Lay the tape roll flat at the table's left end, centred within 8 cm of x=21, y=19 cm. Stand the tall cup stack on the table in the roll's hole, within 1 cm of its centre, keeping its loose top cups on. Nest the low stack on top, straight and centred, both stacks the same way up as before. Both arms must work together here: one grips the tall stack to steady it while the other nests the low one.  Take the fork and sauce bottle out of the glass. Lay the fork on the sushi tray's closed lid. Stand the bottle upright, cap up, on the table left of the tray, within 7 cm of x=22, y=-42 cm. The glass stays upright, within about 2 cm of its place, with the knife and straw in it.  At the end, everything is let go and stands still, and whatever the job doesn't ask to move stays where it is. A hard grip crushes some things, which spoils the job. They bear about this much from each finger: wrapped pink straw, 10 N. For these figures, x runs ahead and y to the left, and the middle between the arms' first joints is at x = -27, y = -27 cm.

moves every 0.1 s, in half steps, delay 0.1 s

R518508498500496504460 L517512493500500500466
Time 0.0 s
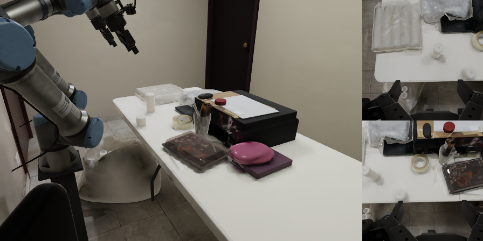C523 R453538525542588522546500411088 L407541614541588522546500411088

R539514495497494506460 L533524487500500500466
R579530491497488514460 L569552472500500500469
R603540489494484518460 L592568462500500498486
R630548486494480522460 L615586450
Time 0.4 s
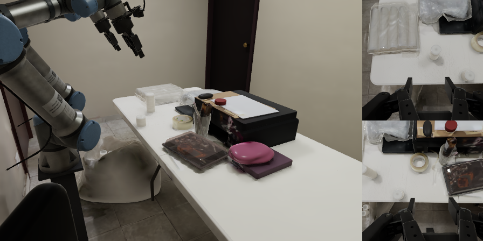C523 R461542524536591522550501413051 L414546611542588522546500411054

R634548486494478522466 L619588450
R638550484494478522480 L621592449
R638550484494478522500 L621592449
R640552484494478524500 L621592449500498498500
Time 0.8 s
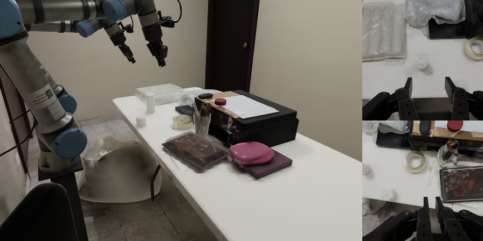C523 R486551521520595522561506421013 L436562602542588522546500411054

R640552484494478524500 L623592449
R640552484494478524500 L623592449
R638552484494478522500 L623592447
R636554484494478522500 L623588449502500498500
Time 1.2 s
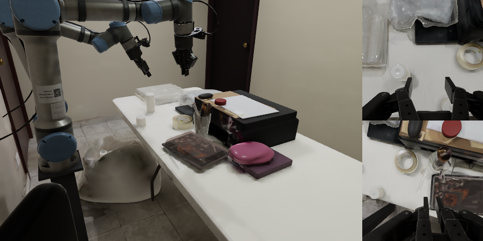C523 R511560518503598520570512430013 L458579593543588522547500412054

R636558486494478524500 L623590449
R611584492494482520500 L621594449
R588610500495486516500 L617596450
R535636509497492510500 L607606449
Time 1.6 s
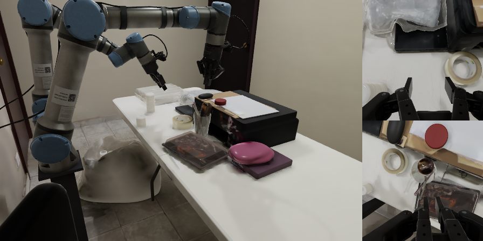C523 R533573516487598516576520438013 L480596583543587523547500412054

R509638517500496504500 L597614448
R484620517 L572606456
R487596515 L555590465
R493550507 L528550482
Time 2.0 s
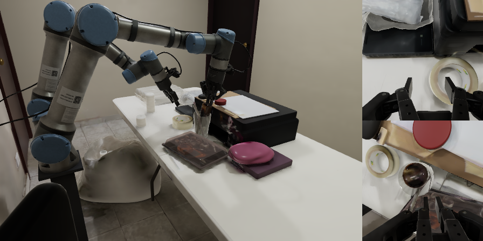C523 R535596519484598515577521440013 L496615575543587523547500412054

R496524504 L513522491
hold
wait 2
R498514504500502500500 L504516500
R494526503500504500500 L508534503
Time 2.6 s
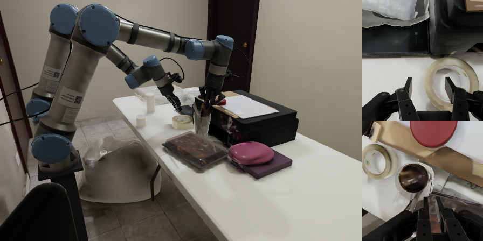C523 R534600519484598515577521440013 L499620573543587523547500412054

R492534503498506502500 L510552503
R492530503 L508554503500500498500
R496526504 L506556503
R496524502 L506556503
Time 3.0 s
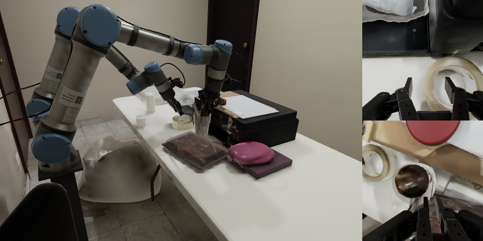C523 R533605520484598514575522438013 L500627574544587523547500412054

R498522502 L506546503
R496518502 L506536503
R498512502 L504518502
R498506500 L502510502
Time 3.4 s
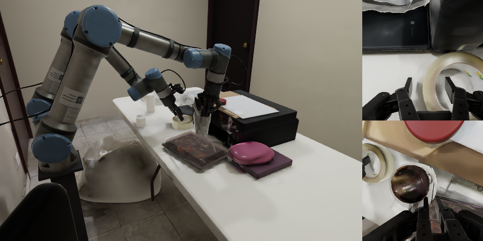C523 R532609520484598514575522438013 L501635574544586523547500412054

hold
hold
hold
R500500500500500500487 L500502500500500500460
R500500500500500500487 L500500500500500500460
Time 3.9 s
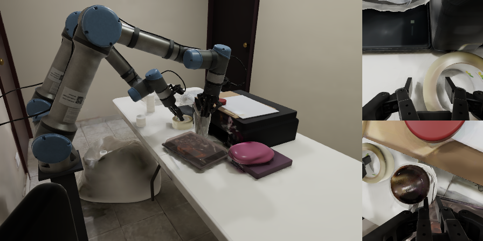C523 R532609520484598514575522438013 L501636574544586523547500412053

R500500500500500500488 L500500500500500500460
L500500500500500500466
L500500500500500500477
L500500500500500500477
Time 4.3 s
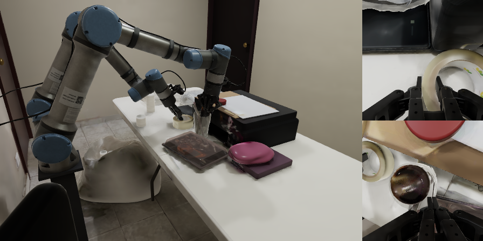C523 R532609520484598514575522438002 L501636574545586523547500412024

L500500500500500500477
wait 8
R504484498 L497468506
R506466499 L493436511
R508450497 L490384521
R508446497 L488358525
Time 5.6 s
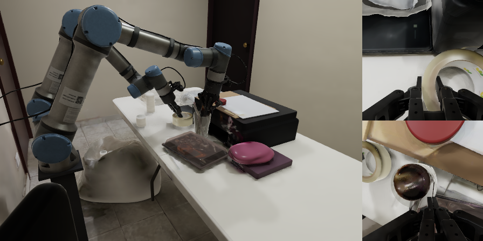C523 R533606520484598514575522438002 L500629575544587523547500412024

R510446497 L467354549500506498490
R510446497 L448368568500514498490
R513436493 L417412597500522500490
R513426491 L402444606500528500490
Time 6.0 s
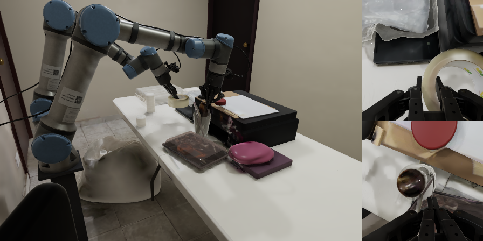C523 R534597520483598514575522438002 L493606585546587521542500409024

R517414487 L391472617500530500490
R517408485 L391474615502530498490
R522394482 L391478615502530500490
R524388478 L391478615500530500490
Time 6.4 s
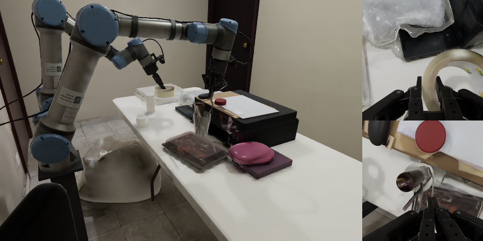C523 R537582518484598514575522438001 L474600605548587512525500403024

R510412437512502501499 L391480617500530500490
R491442399524502502499 L391486617500530498490
R468500367544504506499 L391496617500530498490
R461532370553502509499 L393504617500530500490
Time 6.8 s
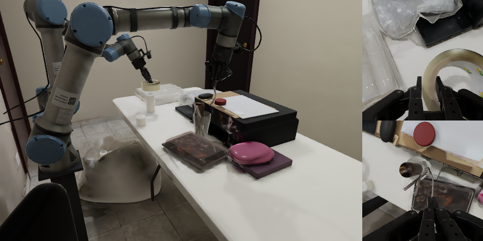C523 R537569505483596524574528440001 L455597626550587502506500400024

R458582384565504512499 L395510619502528500490
R461600402569504510499 L395514621502528500490
R463618418571506510499 L395520619500528498490
R465622421573504513499 L395520621500528500490
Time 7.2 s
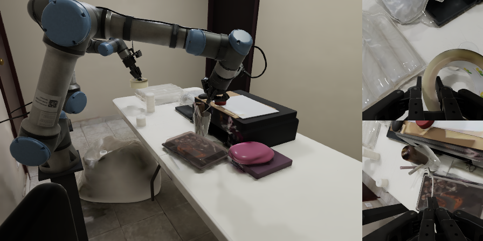C523 R530583485478577559570555455001 L435599648549587494487500401024

R470624433563504512499 L404546610500524500490
R473626439555504509500 L411570600500522500490
R481622460536504505499 L442614563500514500490
R489618471526502504500 L469636535500508500490
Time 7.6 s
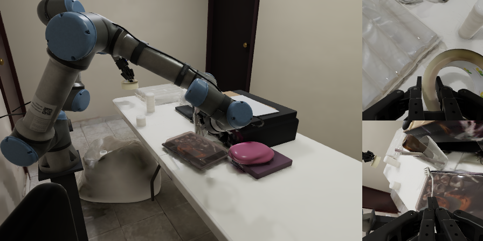C523 R525605474475548584565572478001 L418609667548586486473500404024

R495594490512500503500 L493632507
R499576494 L496610504
R502538500 L500566500
R500516500 L500544500
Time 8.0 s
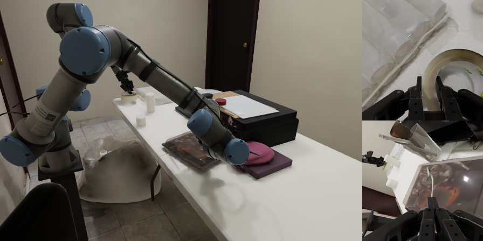C523 R524623471475540588564575484001 L416632670548587485471499404024

L500516500
L500508498
R500500500500500498520 L500500498500500500523
R500500500500500498520 L500500498500500500523
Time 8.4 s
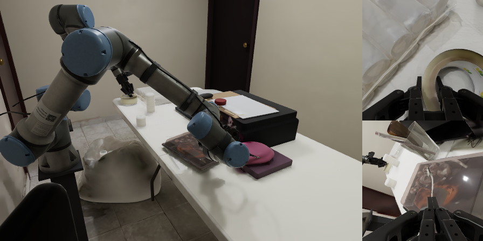C523 R524623471475540588564575484001 L416634670548587485471499404024

R502498500500500498519 L500500500500500500523
R502496498500500500505 L500498500500500500513
hold
hold
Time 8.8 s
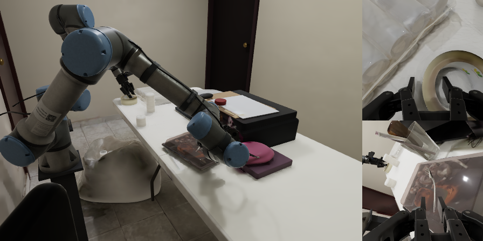C523 R524623471475540588564575484021 L416634670548586485471499404047

hold
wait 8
R504482482 L500470500
R509464463 L500440500
R501416488 L505394492500502496500
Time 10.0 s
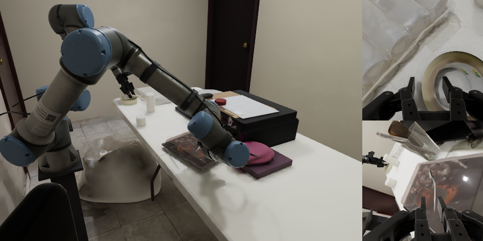C523 R524621469475540588564575484021 L416631670548586485471499404047

R488380527 L510372483499504492500
R452374582495494490540 L537388443490510475538
R428394604492488479540 L558422409483516462538
R398444627487476465540 L577472376476520450535
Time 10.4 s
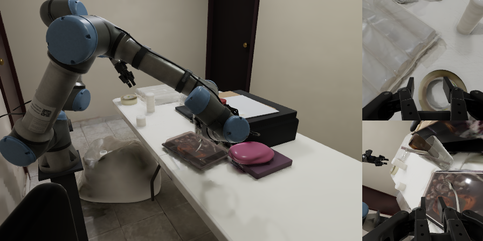C523 R520602475475543587567572484028 L420611664555581480467499406056

R388480631486472459540 L580494373477522448522
R377510636484468454537 L582510367475522446508
R378512634484470454523 L582512367475522446500
R378514634484468454511 L568510386478518454500
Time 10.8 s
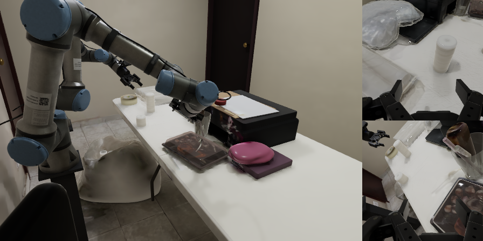C523 R500598499474557578586551492079 L434609641574555461454499411084

R378514634482468454500 L559510407481516462500
R378516634482468454500 L531508449490508479500
R378516632482468452500 L514506477495504491500
R380526632486470457500
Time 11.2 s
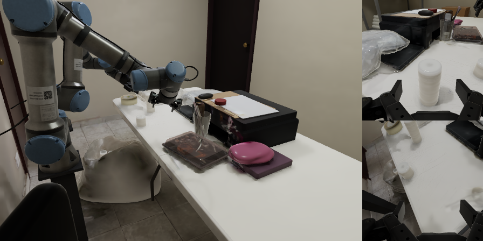C523 R478600523478572565597523506084 L444610626579534450446501416084

R382532632486472459500
R394562625490482473500
R403584618494488481500
R428592590497496494500
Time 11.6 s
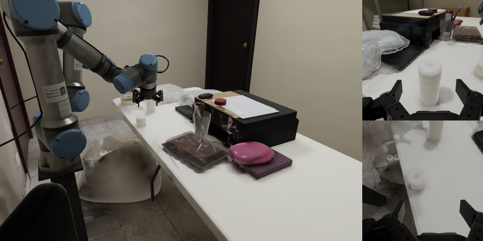C523 R458608547487581557598501520084 L444610626579534450447500416084

R444580569
R473546534
R487522513
hold
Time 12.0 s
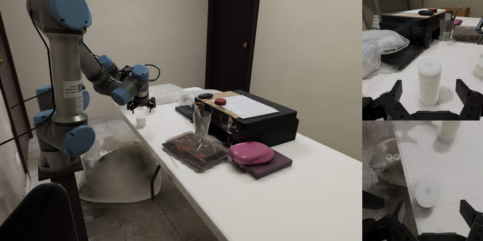C523 R450620558488582556598499521084 L444611626579534450446500416084

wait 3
R493518507 L511514489
R489534515 L524528478
R488548523 L535540469
R488550523500498502500 L537540469
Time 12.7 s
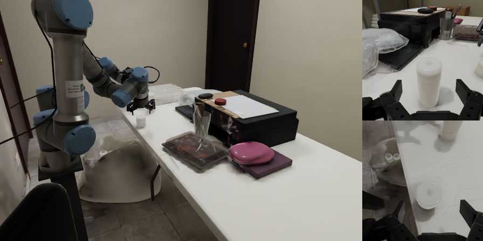C523 R449624559488582556598499522084 L446614624579535450446500416084

R490548525 L539538469
R490548527 L543534470
R494540528 L539528473
R496536526 L534524477
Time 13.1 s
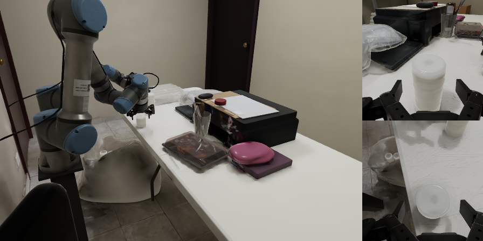C523 R447632564487582556597500522084 L453621618579535450446500416084

R499520516 L517514487
R499510508 L509506495
R500500502500500500460 L500498500500498500460
R500500502500500500460 L500498502500498498460
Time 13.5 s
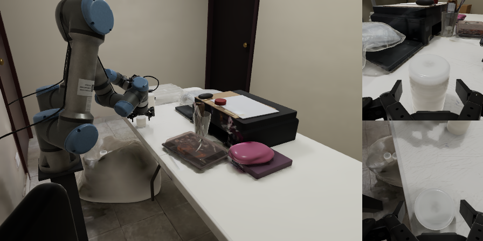C523 R446636566487582556597500522084 L457623616579535450446500416083

R500500502500500500460 L500498502500500498460
R500500502500500500460 L500498502500500498460
R500500500500500500460 L500500502500500500460
R500500500500500500460 L500500500500500500460
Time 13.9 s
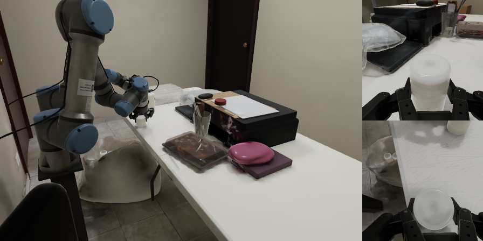C523 R446635566487582556597500522054 L457623616580534450447501415054

R500500500500500500460 L500500500500500500460
hold
hold
hold
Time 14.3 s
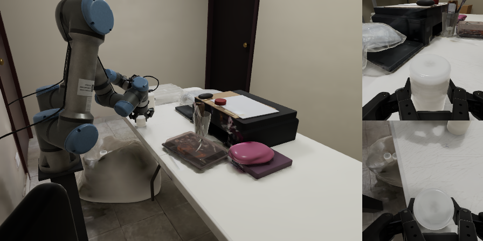C523 R446635566487582556597501522054 L457623616580534450447501415054

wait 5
R512472505 L494468497
R523444512 L488434495
R531408531500498498490 L476392496
R530396547500494500490 L470376499
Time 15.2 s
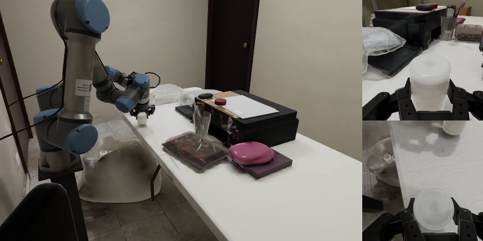C523 R449628568487582555597501523054 L455614615580534450447500415054

R513404577502486500490 L442404539
R497422598502478500490 L423446575
R476450614502472500490 L406486606
R469464620500470500490 L406494606
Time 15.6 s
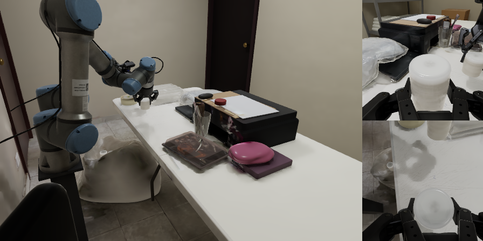C523 R451614582482582554595500532054 L444601623580534450447500415054

R463476623500470500490 L406500606
R463476623500470500490 L406498606
R463476621500470500490 L408500606
R463476621500470500490 L406500608
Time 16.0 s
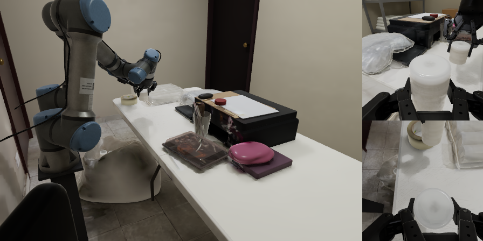C523 R444609604472582550587500549054 L427601642580534450447500415054

R461476619500472500490 L426516584
R460478615500474500490 L444532563
R457484603500480500490 L475550528
R454488592500484500490 L489554515
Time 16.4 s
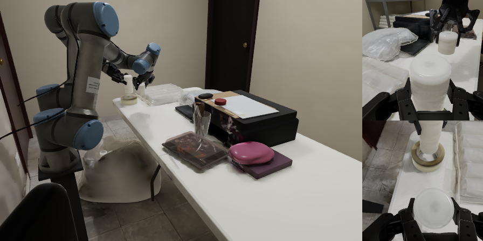C523 R438604625464582544578500563054 L415605656580534450447500415054

R451494578500490500490 L500558500
R449494572500494500490 L500558500
R452498560 L500560500
R453500554 L500558500
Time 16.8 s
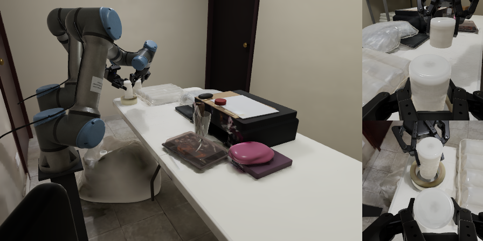C523 R429603640461582542574500568054 L414615657580534450447501415054

R471502532 L500546498
R487500513 L500532498
L500514498
L500506500
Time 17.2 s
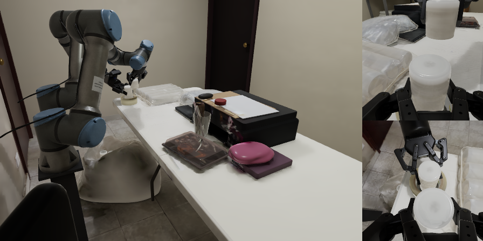C523 R424603645461582542574500568054 L414622657580534450447500415054

hold
hold
R482498520
R462498543
R437498571
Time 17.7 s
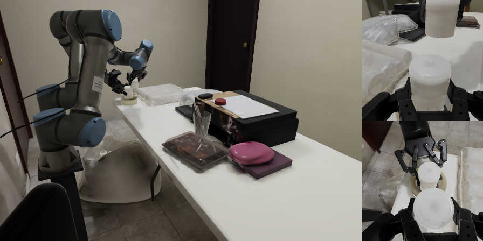C523 R423603647461582542574500568054 L414623657580534450447501415054

R431502578
R440508567
R456516548
R480514524
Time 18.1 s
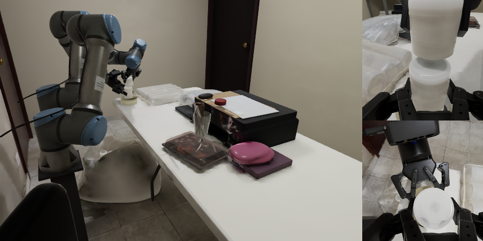C523 R412603659461582542574500568054 L414623657580534450447500415054

R491508511
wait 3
R498504500
R498506500
R498506500
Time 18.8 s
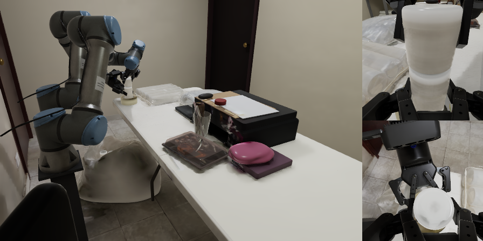C523 R410605661461582542574500568054 L414623657580534450447500415054

R498508500
R498506500
R498506500
R498504500
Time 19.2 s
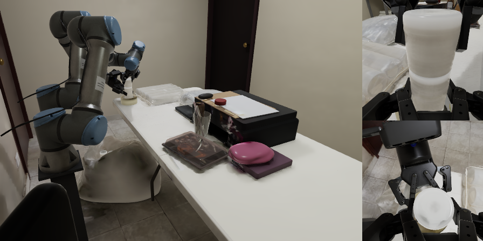C523 R410606661461582542574500568054 L414623657580534450447500415054

R500506500
R500506500
R500508500
R500508500
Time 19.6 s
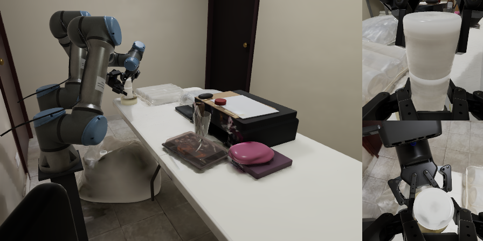C523 R410607661461582542574500568054 L414623657580534450447500415054

R500508500
R500506500
R500506500
R500506500
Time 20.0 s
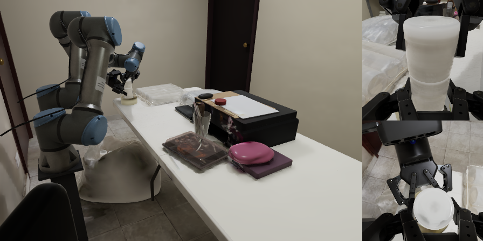C523 R410608661461582542574500568054 L414623657580534450447500415054

R500508500
R498508498
R500508498
R500506500
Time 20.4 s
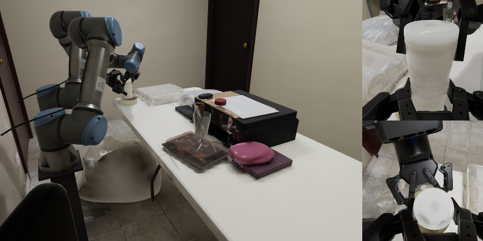C523 R410609661461582542574500568054 L414623657580534450447500415054

R500504500
hold
hold
hold
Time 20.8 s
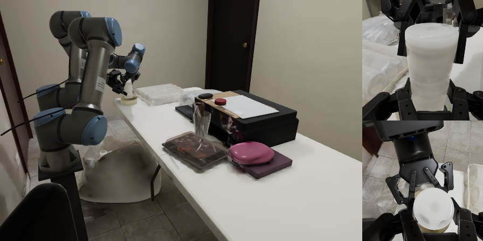C523 R410609661461582542574500568054 L414623657580534450447500415054

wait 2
R500502500500498500523 L500500500500500500522
R500502500500498500523 L500500500500500500522
R500502500500498500523 L500500500500500500522
R500498502500500502516 L500500500500500500514
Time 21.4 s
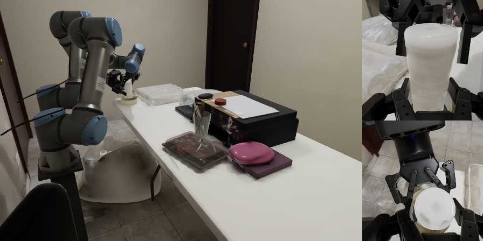C523 R410610661461582542573500568067 L414623657580534450447500415069

hold
hold
hold
hold
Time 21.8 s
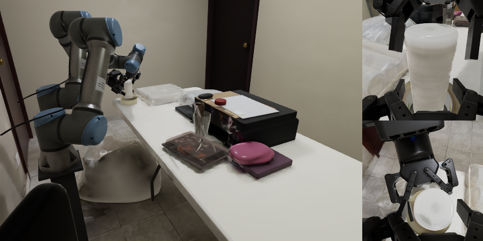C523 R410610661460582542573501568077 L414623657580534450447500415076

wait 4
R513474487 L474488516
R524450474 L451478532
R549418446498506500500 L423440549502498504500
R565408429496512500500 L419410551503496506500
R589424406490526497500 L445364535507494513500
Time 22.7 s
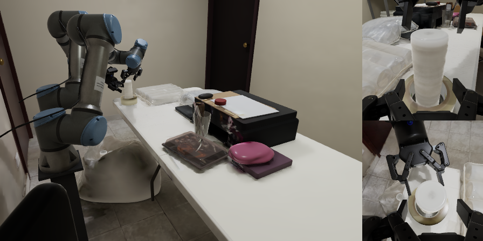C523 R415600655461582541574501567077 L405616663580535451447500415076

R599450398484536497500 L477344514509492517500
R606474389480546498500 L514334483510490519500
R606476391480546498500 L527342466510488519500
R606478387480548498500 L563386423509488515500
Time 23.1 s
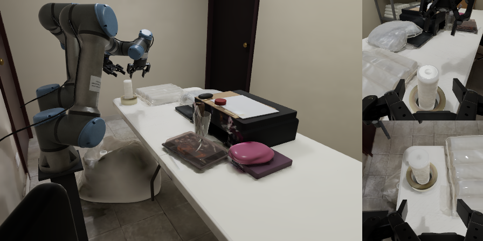C523 R433592637472587541588506548077 L401589665578545457452500412076

R606478387480546498500 L588430393505488510500
R606478387480548498500 L608474367503490506500
R606478389480546498500 L608488367502492504500
R606478389478548498500 L609498363502492504500
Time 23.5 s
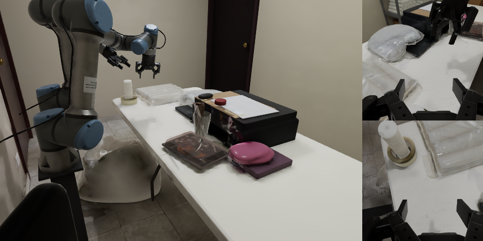C523 R455587615486593535598509515077 L419577643578552465459500409076

R606478387478546498500 L608498365502492504500
R606476387480548496500 L608496365502492504500
R606474389480546496500 L608498365502492504500
R606476389480548496500 L605498363500492502500
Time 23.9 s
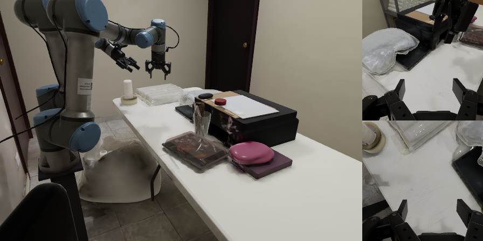C523 R474584594496597525599508485077 L439577619578555469463500407076

R606476389480546498500 L601500358498494500500
R606476389480548498500 L593500354496498496500
R606474389480546498500 L586504349495500491500
R606478389480548498500 L576506344493504487492
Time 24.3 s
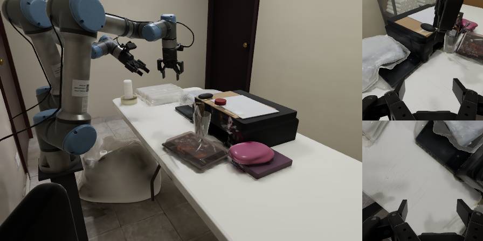C523 R491580576502599514591503460077 L455576597579553471466500406076

R606480387480546496500 L569508339491506485492
R605490387482544496500 L557510334488512479493
R601500387482540498500 L549512334486514477500
R590532388488530499493 L537514329485518471500
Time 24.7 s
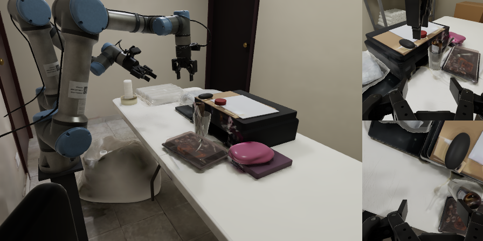C523 R510577556506600500576495436077 L467577568583543464461499408069

R580556391490520499493 L531514328485520469500
R558570411496508500493 L525516330483520466500
R542566430 L523516333483520468500
R519540464 L518512369486516475500
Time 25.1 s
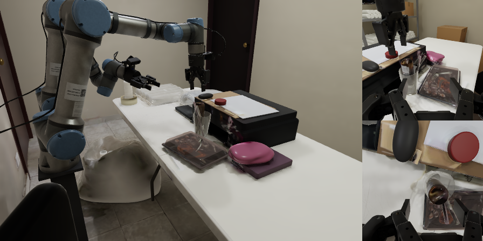C523 R524586538506600494568492427070 L473580537584521451450499413069

R507518485 L513508399490514481500
L508504451493506489500
L504502478496502496500
hold
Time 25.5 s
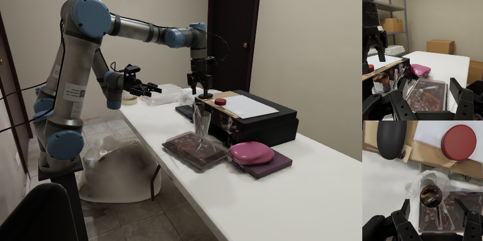C523 R526590535506600494568492427070 L475581521582509444444500417069

hold
hold
hold
R498518496500502502500
R501534492499502506500
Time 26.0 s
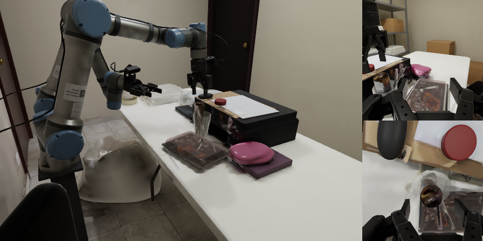C523 R526590535506600494568492427070 L475581521582509444444500417069

R501550490499502508500
R503552490499500508500
R501552492
R501552492
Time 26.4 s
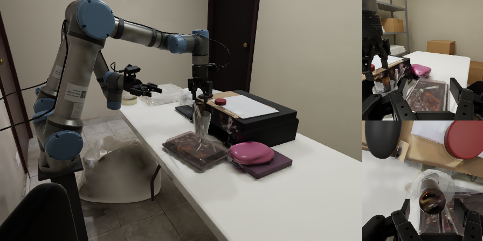C523 R526599533501600494568495427070 L475581521582509444444500417069

R501544494
R500538496
R500522496
R500512498
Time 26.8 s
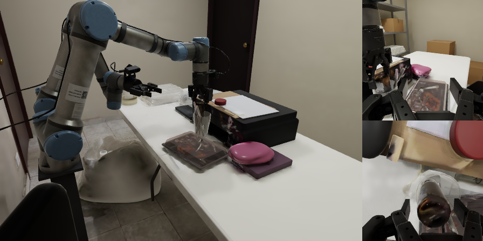C523 R526605533501600494568495427070 L475581521582509444444500417069

R500502498500500500460
R500502498500500500460
R500500498500500500460
R500500498500500500460
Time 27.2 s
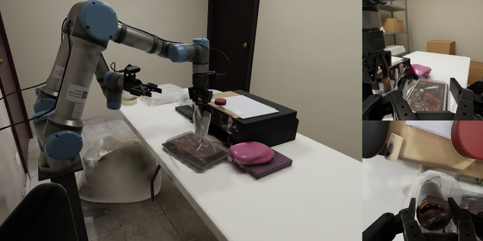C523 R526606533501600494568495427051 L475581521582509444444500417069

R500500498500500500460
R500500498500500500460
R500500498500500500460
hold
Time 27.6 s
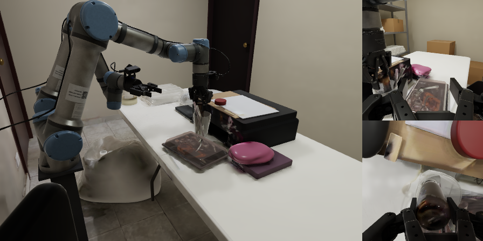C523 R526606532501600494568495427049 L475581521582509444444500417069

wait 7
R500474500
R500446500
R502418502
R502412502
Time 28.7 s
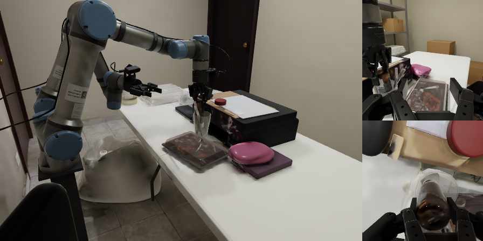C523 R526601532501600494568495427049 L475581521582509444444500417069

R502410502
R500408502
R502404502
R502400502
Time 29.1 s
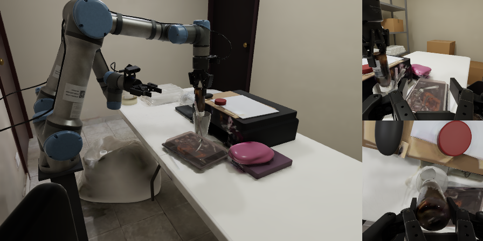C523 R526585532501600494568495427049 L475581521582509444444500417069

R502380502
R500360502
R495364484511506515490
R489382465519512532490
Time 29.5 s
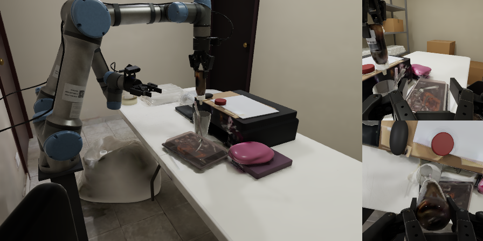C523 R526563532500600494568496427049 L475581521582509444444500417069

R485434444527518553490
R483466440529518559490
R482500434532520563490
R482508434533520561490
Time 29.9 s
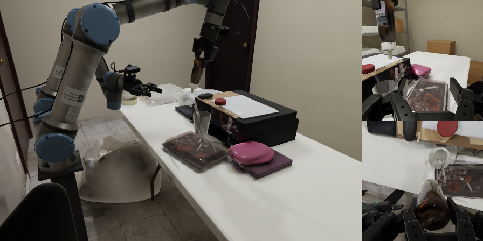C523 R522550521465593515554532422049 L475581521582509444444500417069

R480522436533518561490
R479526438533518561490
R475538444535516561490
R471546445535516561490
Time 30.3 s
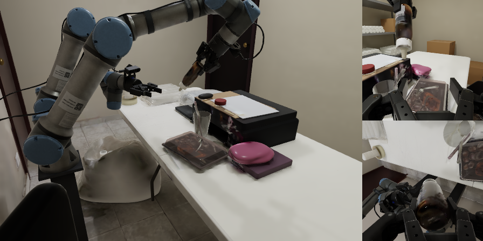C523 R519554511439572535529561426049 L475581521582509444444500417069

R460568452537510562490
R452586456539508562490
R453588468533504553490
R458580474528504543490
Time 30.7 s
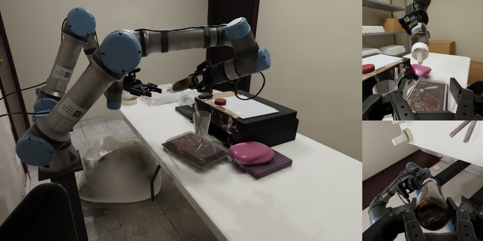C523 R511566502421534552497581442049 L475581521582509444444500417069

R477548488516502524490
R490524495507502511490
hold
hold
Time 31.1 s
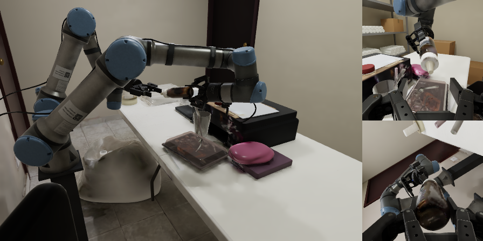C523 R507574499419517555484585450049 L475581521582509444444500417069

hold
L515498485
L529494470
L544490460
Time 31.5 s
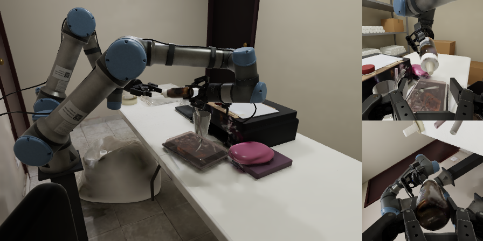C523 R507574500419517555484585450049 L477581520583509444444500417069

L546492462
L548492462
L547492464
L541492470
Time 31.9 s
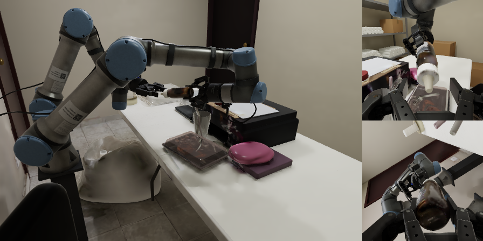C523 R507574500419517555484585450049 L485579513583509444444500417069

L534494477
L519498486
L509500495
L502504498500500500460
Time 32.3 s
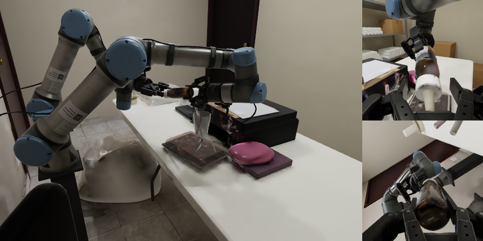C523 R507574500419517555484585450049 L490577509583509444444500417069

L502504500500500500460
L502502500500500500460
L500502500500500500460
L500502498500500500460
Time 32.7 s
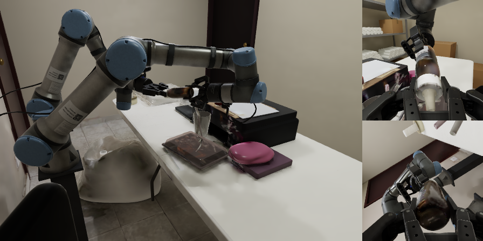C523 R507574500419517555484585450049 L490578509583509444444500417041

L500500498500500500460
L500502498500500500460
hold
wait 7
R498498500500500500528
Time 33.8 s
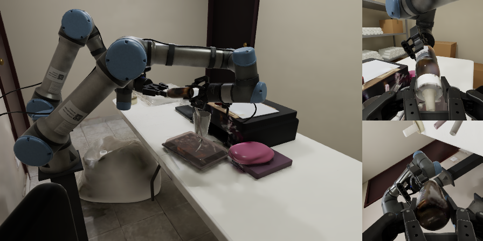C523 R507574500419517555484585450049 L490578509583508444444500417041

R498498500500500500528
R498498500500500500528
R500498500500500500521
R500498500500500500508
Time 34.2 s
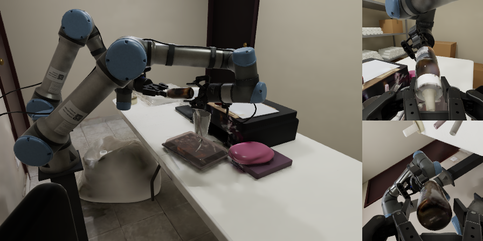C523 R507574500419517555484585450073 L490578509583508444444500417041

hold
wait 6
R513498491 L474506518502500502490
R524496484 L451514536503500506490
R534494475 L441524551518500526490
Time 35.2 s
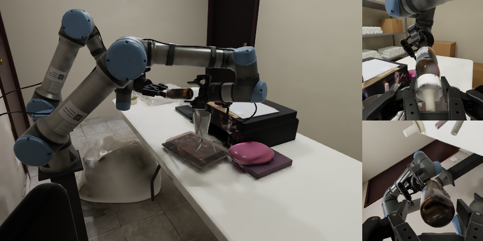C523 R508574499419517555484585450076 L488579511582510444444500417041

R532498475 L451528550528500543490
R522500482 L470526540539500556490
R509502493 L485524533539500556490
L498522526541500558490
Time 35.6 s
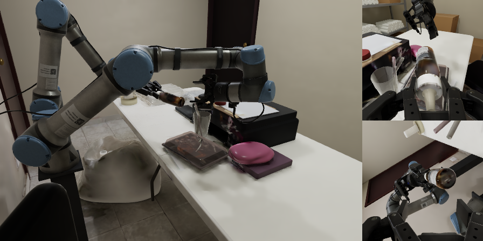C523 R513573496419518555484585450076 L480585519574545450444499417041

L496520526541500558490
R500504498 L498520524541500558490
R500504498 L498520524541502558490
L498520524541502558490
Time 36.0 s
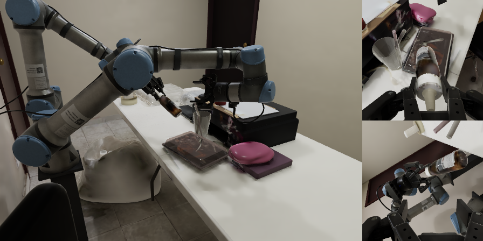C523 R513573496419517555484585450076 L480588523554576464444499417041

L496522526541500560490
L496522526539500560490
L496522526539500560490
L496526526539500558490
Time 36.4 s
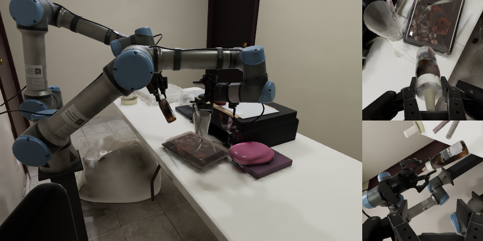C523 R513573496419517555484585450076 L479592528520597486444499417041

L498528526541500558490
L498548524537500556490
L498562522535500553490
L495576514521500532490
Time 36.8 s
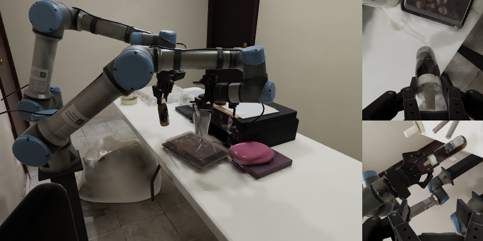C523 R513573495419517555484585450076 L479599532485598510444500417041

L499572506509500513490
L496554500
L498536500
L498514502
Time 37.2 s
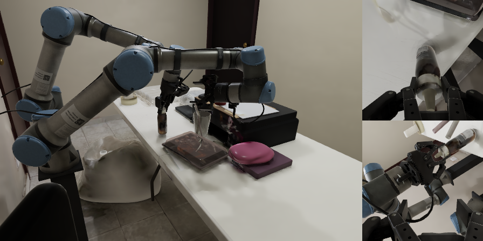C523 R513573495419517555484585450076 L479610533475596516444500417041

L498508502
hold
hold
hold
L500502502500500500517
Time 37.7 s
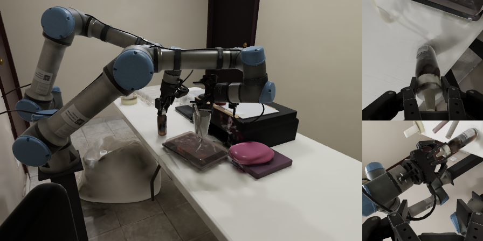C523 R513573495419517555484585450076 L478611533475596516444500417041

L500500502500500500517
L500500502500500500517
L498500500500500502511
hold
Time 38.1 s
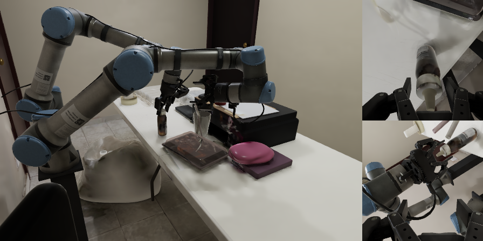C523 R513573495419517555484585450076 L478611534475596516444500417058

hold
hold
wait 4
L500478500
L500458500
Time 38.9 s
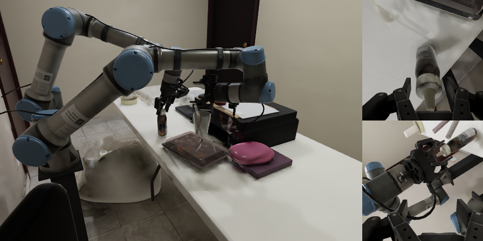C523 R513573495419517555484585450076 L478611534475595516444499417059

L500424500
L500406500
L500408500
L500424500
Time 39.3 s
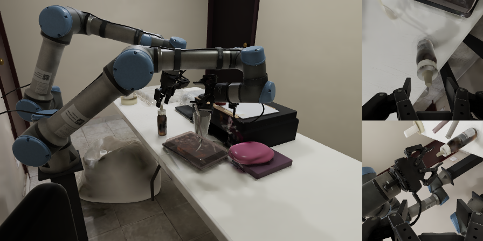C523 R513573495419517555484585450076 L478599534474595516444499417059

L500458500
L500480500
hold
hold
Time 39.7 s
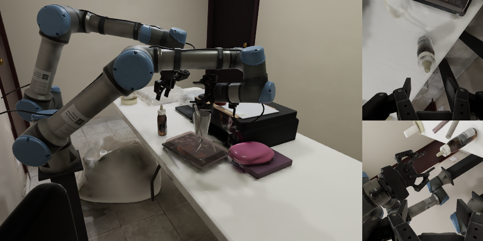C523 R513573495419517555484585450076 L478592534474595516444499417059

hold
hold
hold
hold
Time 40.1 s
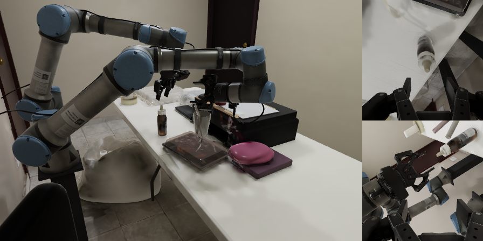C523 R513573495419517555484585450076 L478591534475595516445499417059

hold
hold
hold
hold
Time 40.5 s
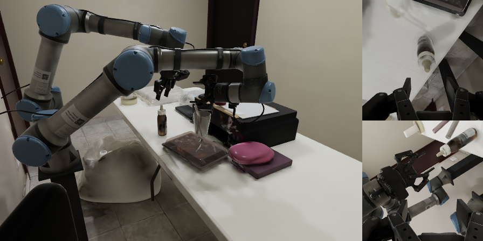C523 R513573495419517555484585450076 L478591534475595516445499417059

hold
hold
hold
hold
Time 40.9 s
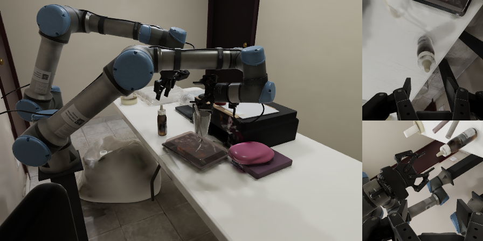C523 R513573495419517555484585450076 L478591534475595516445499417059

done
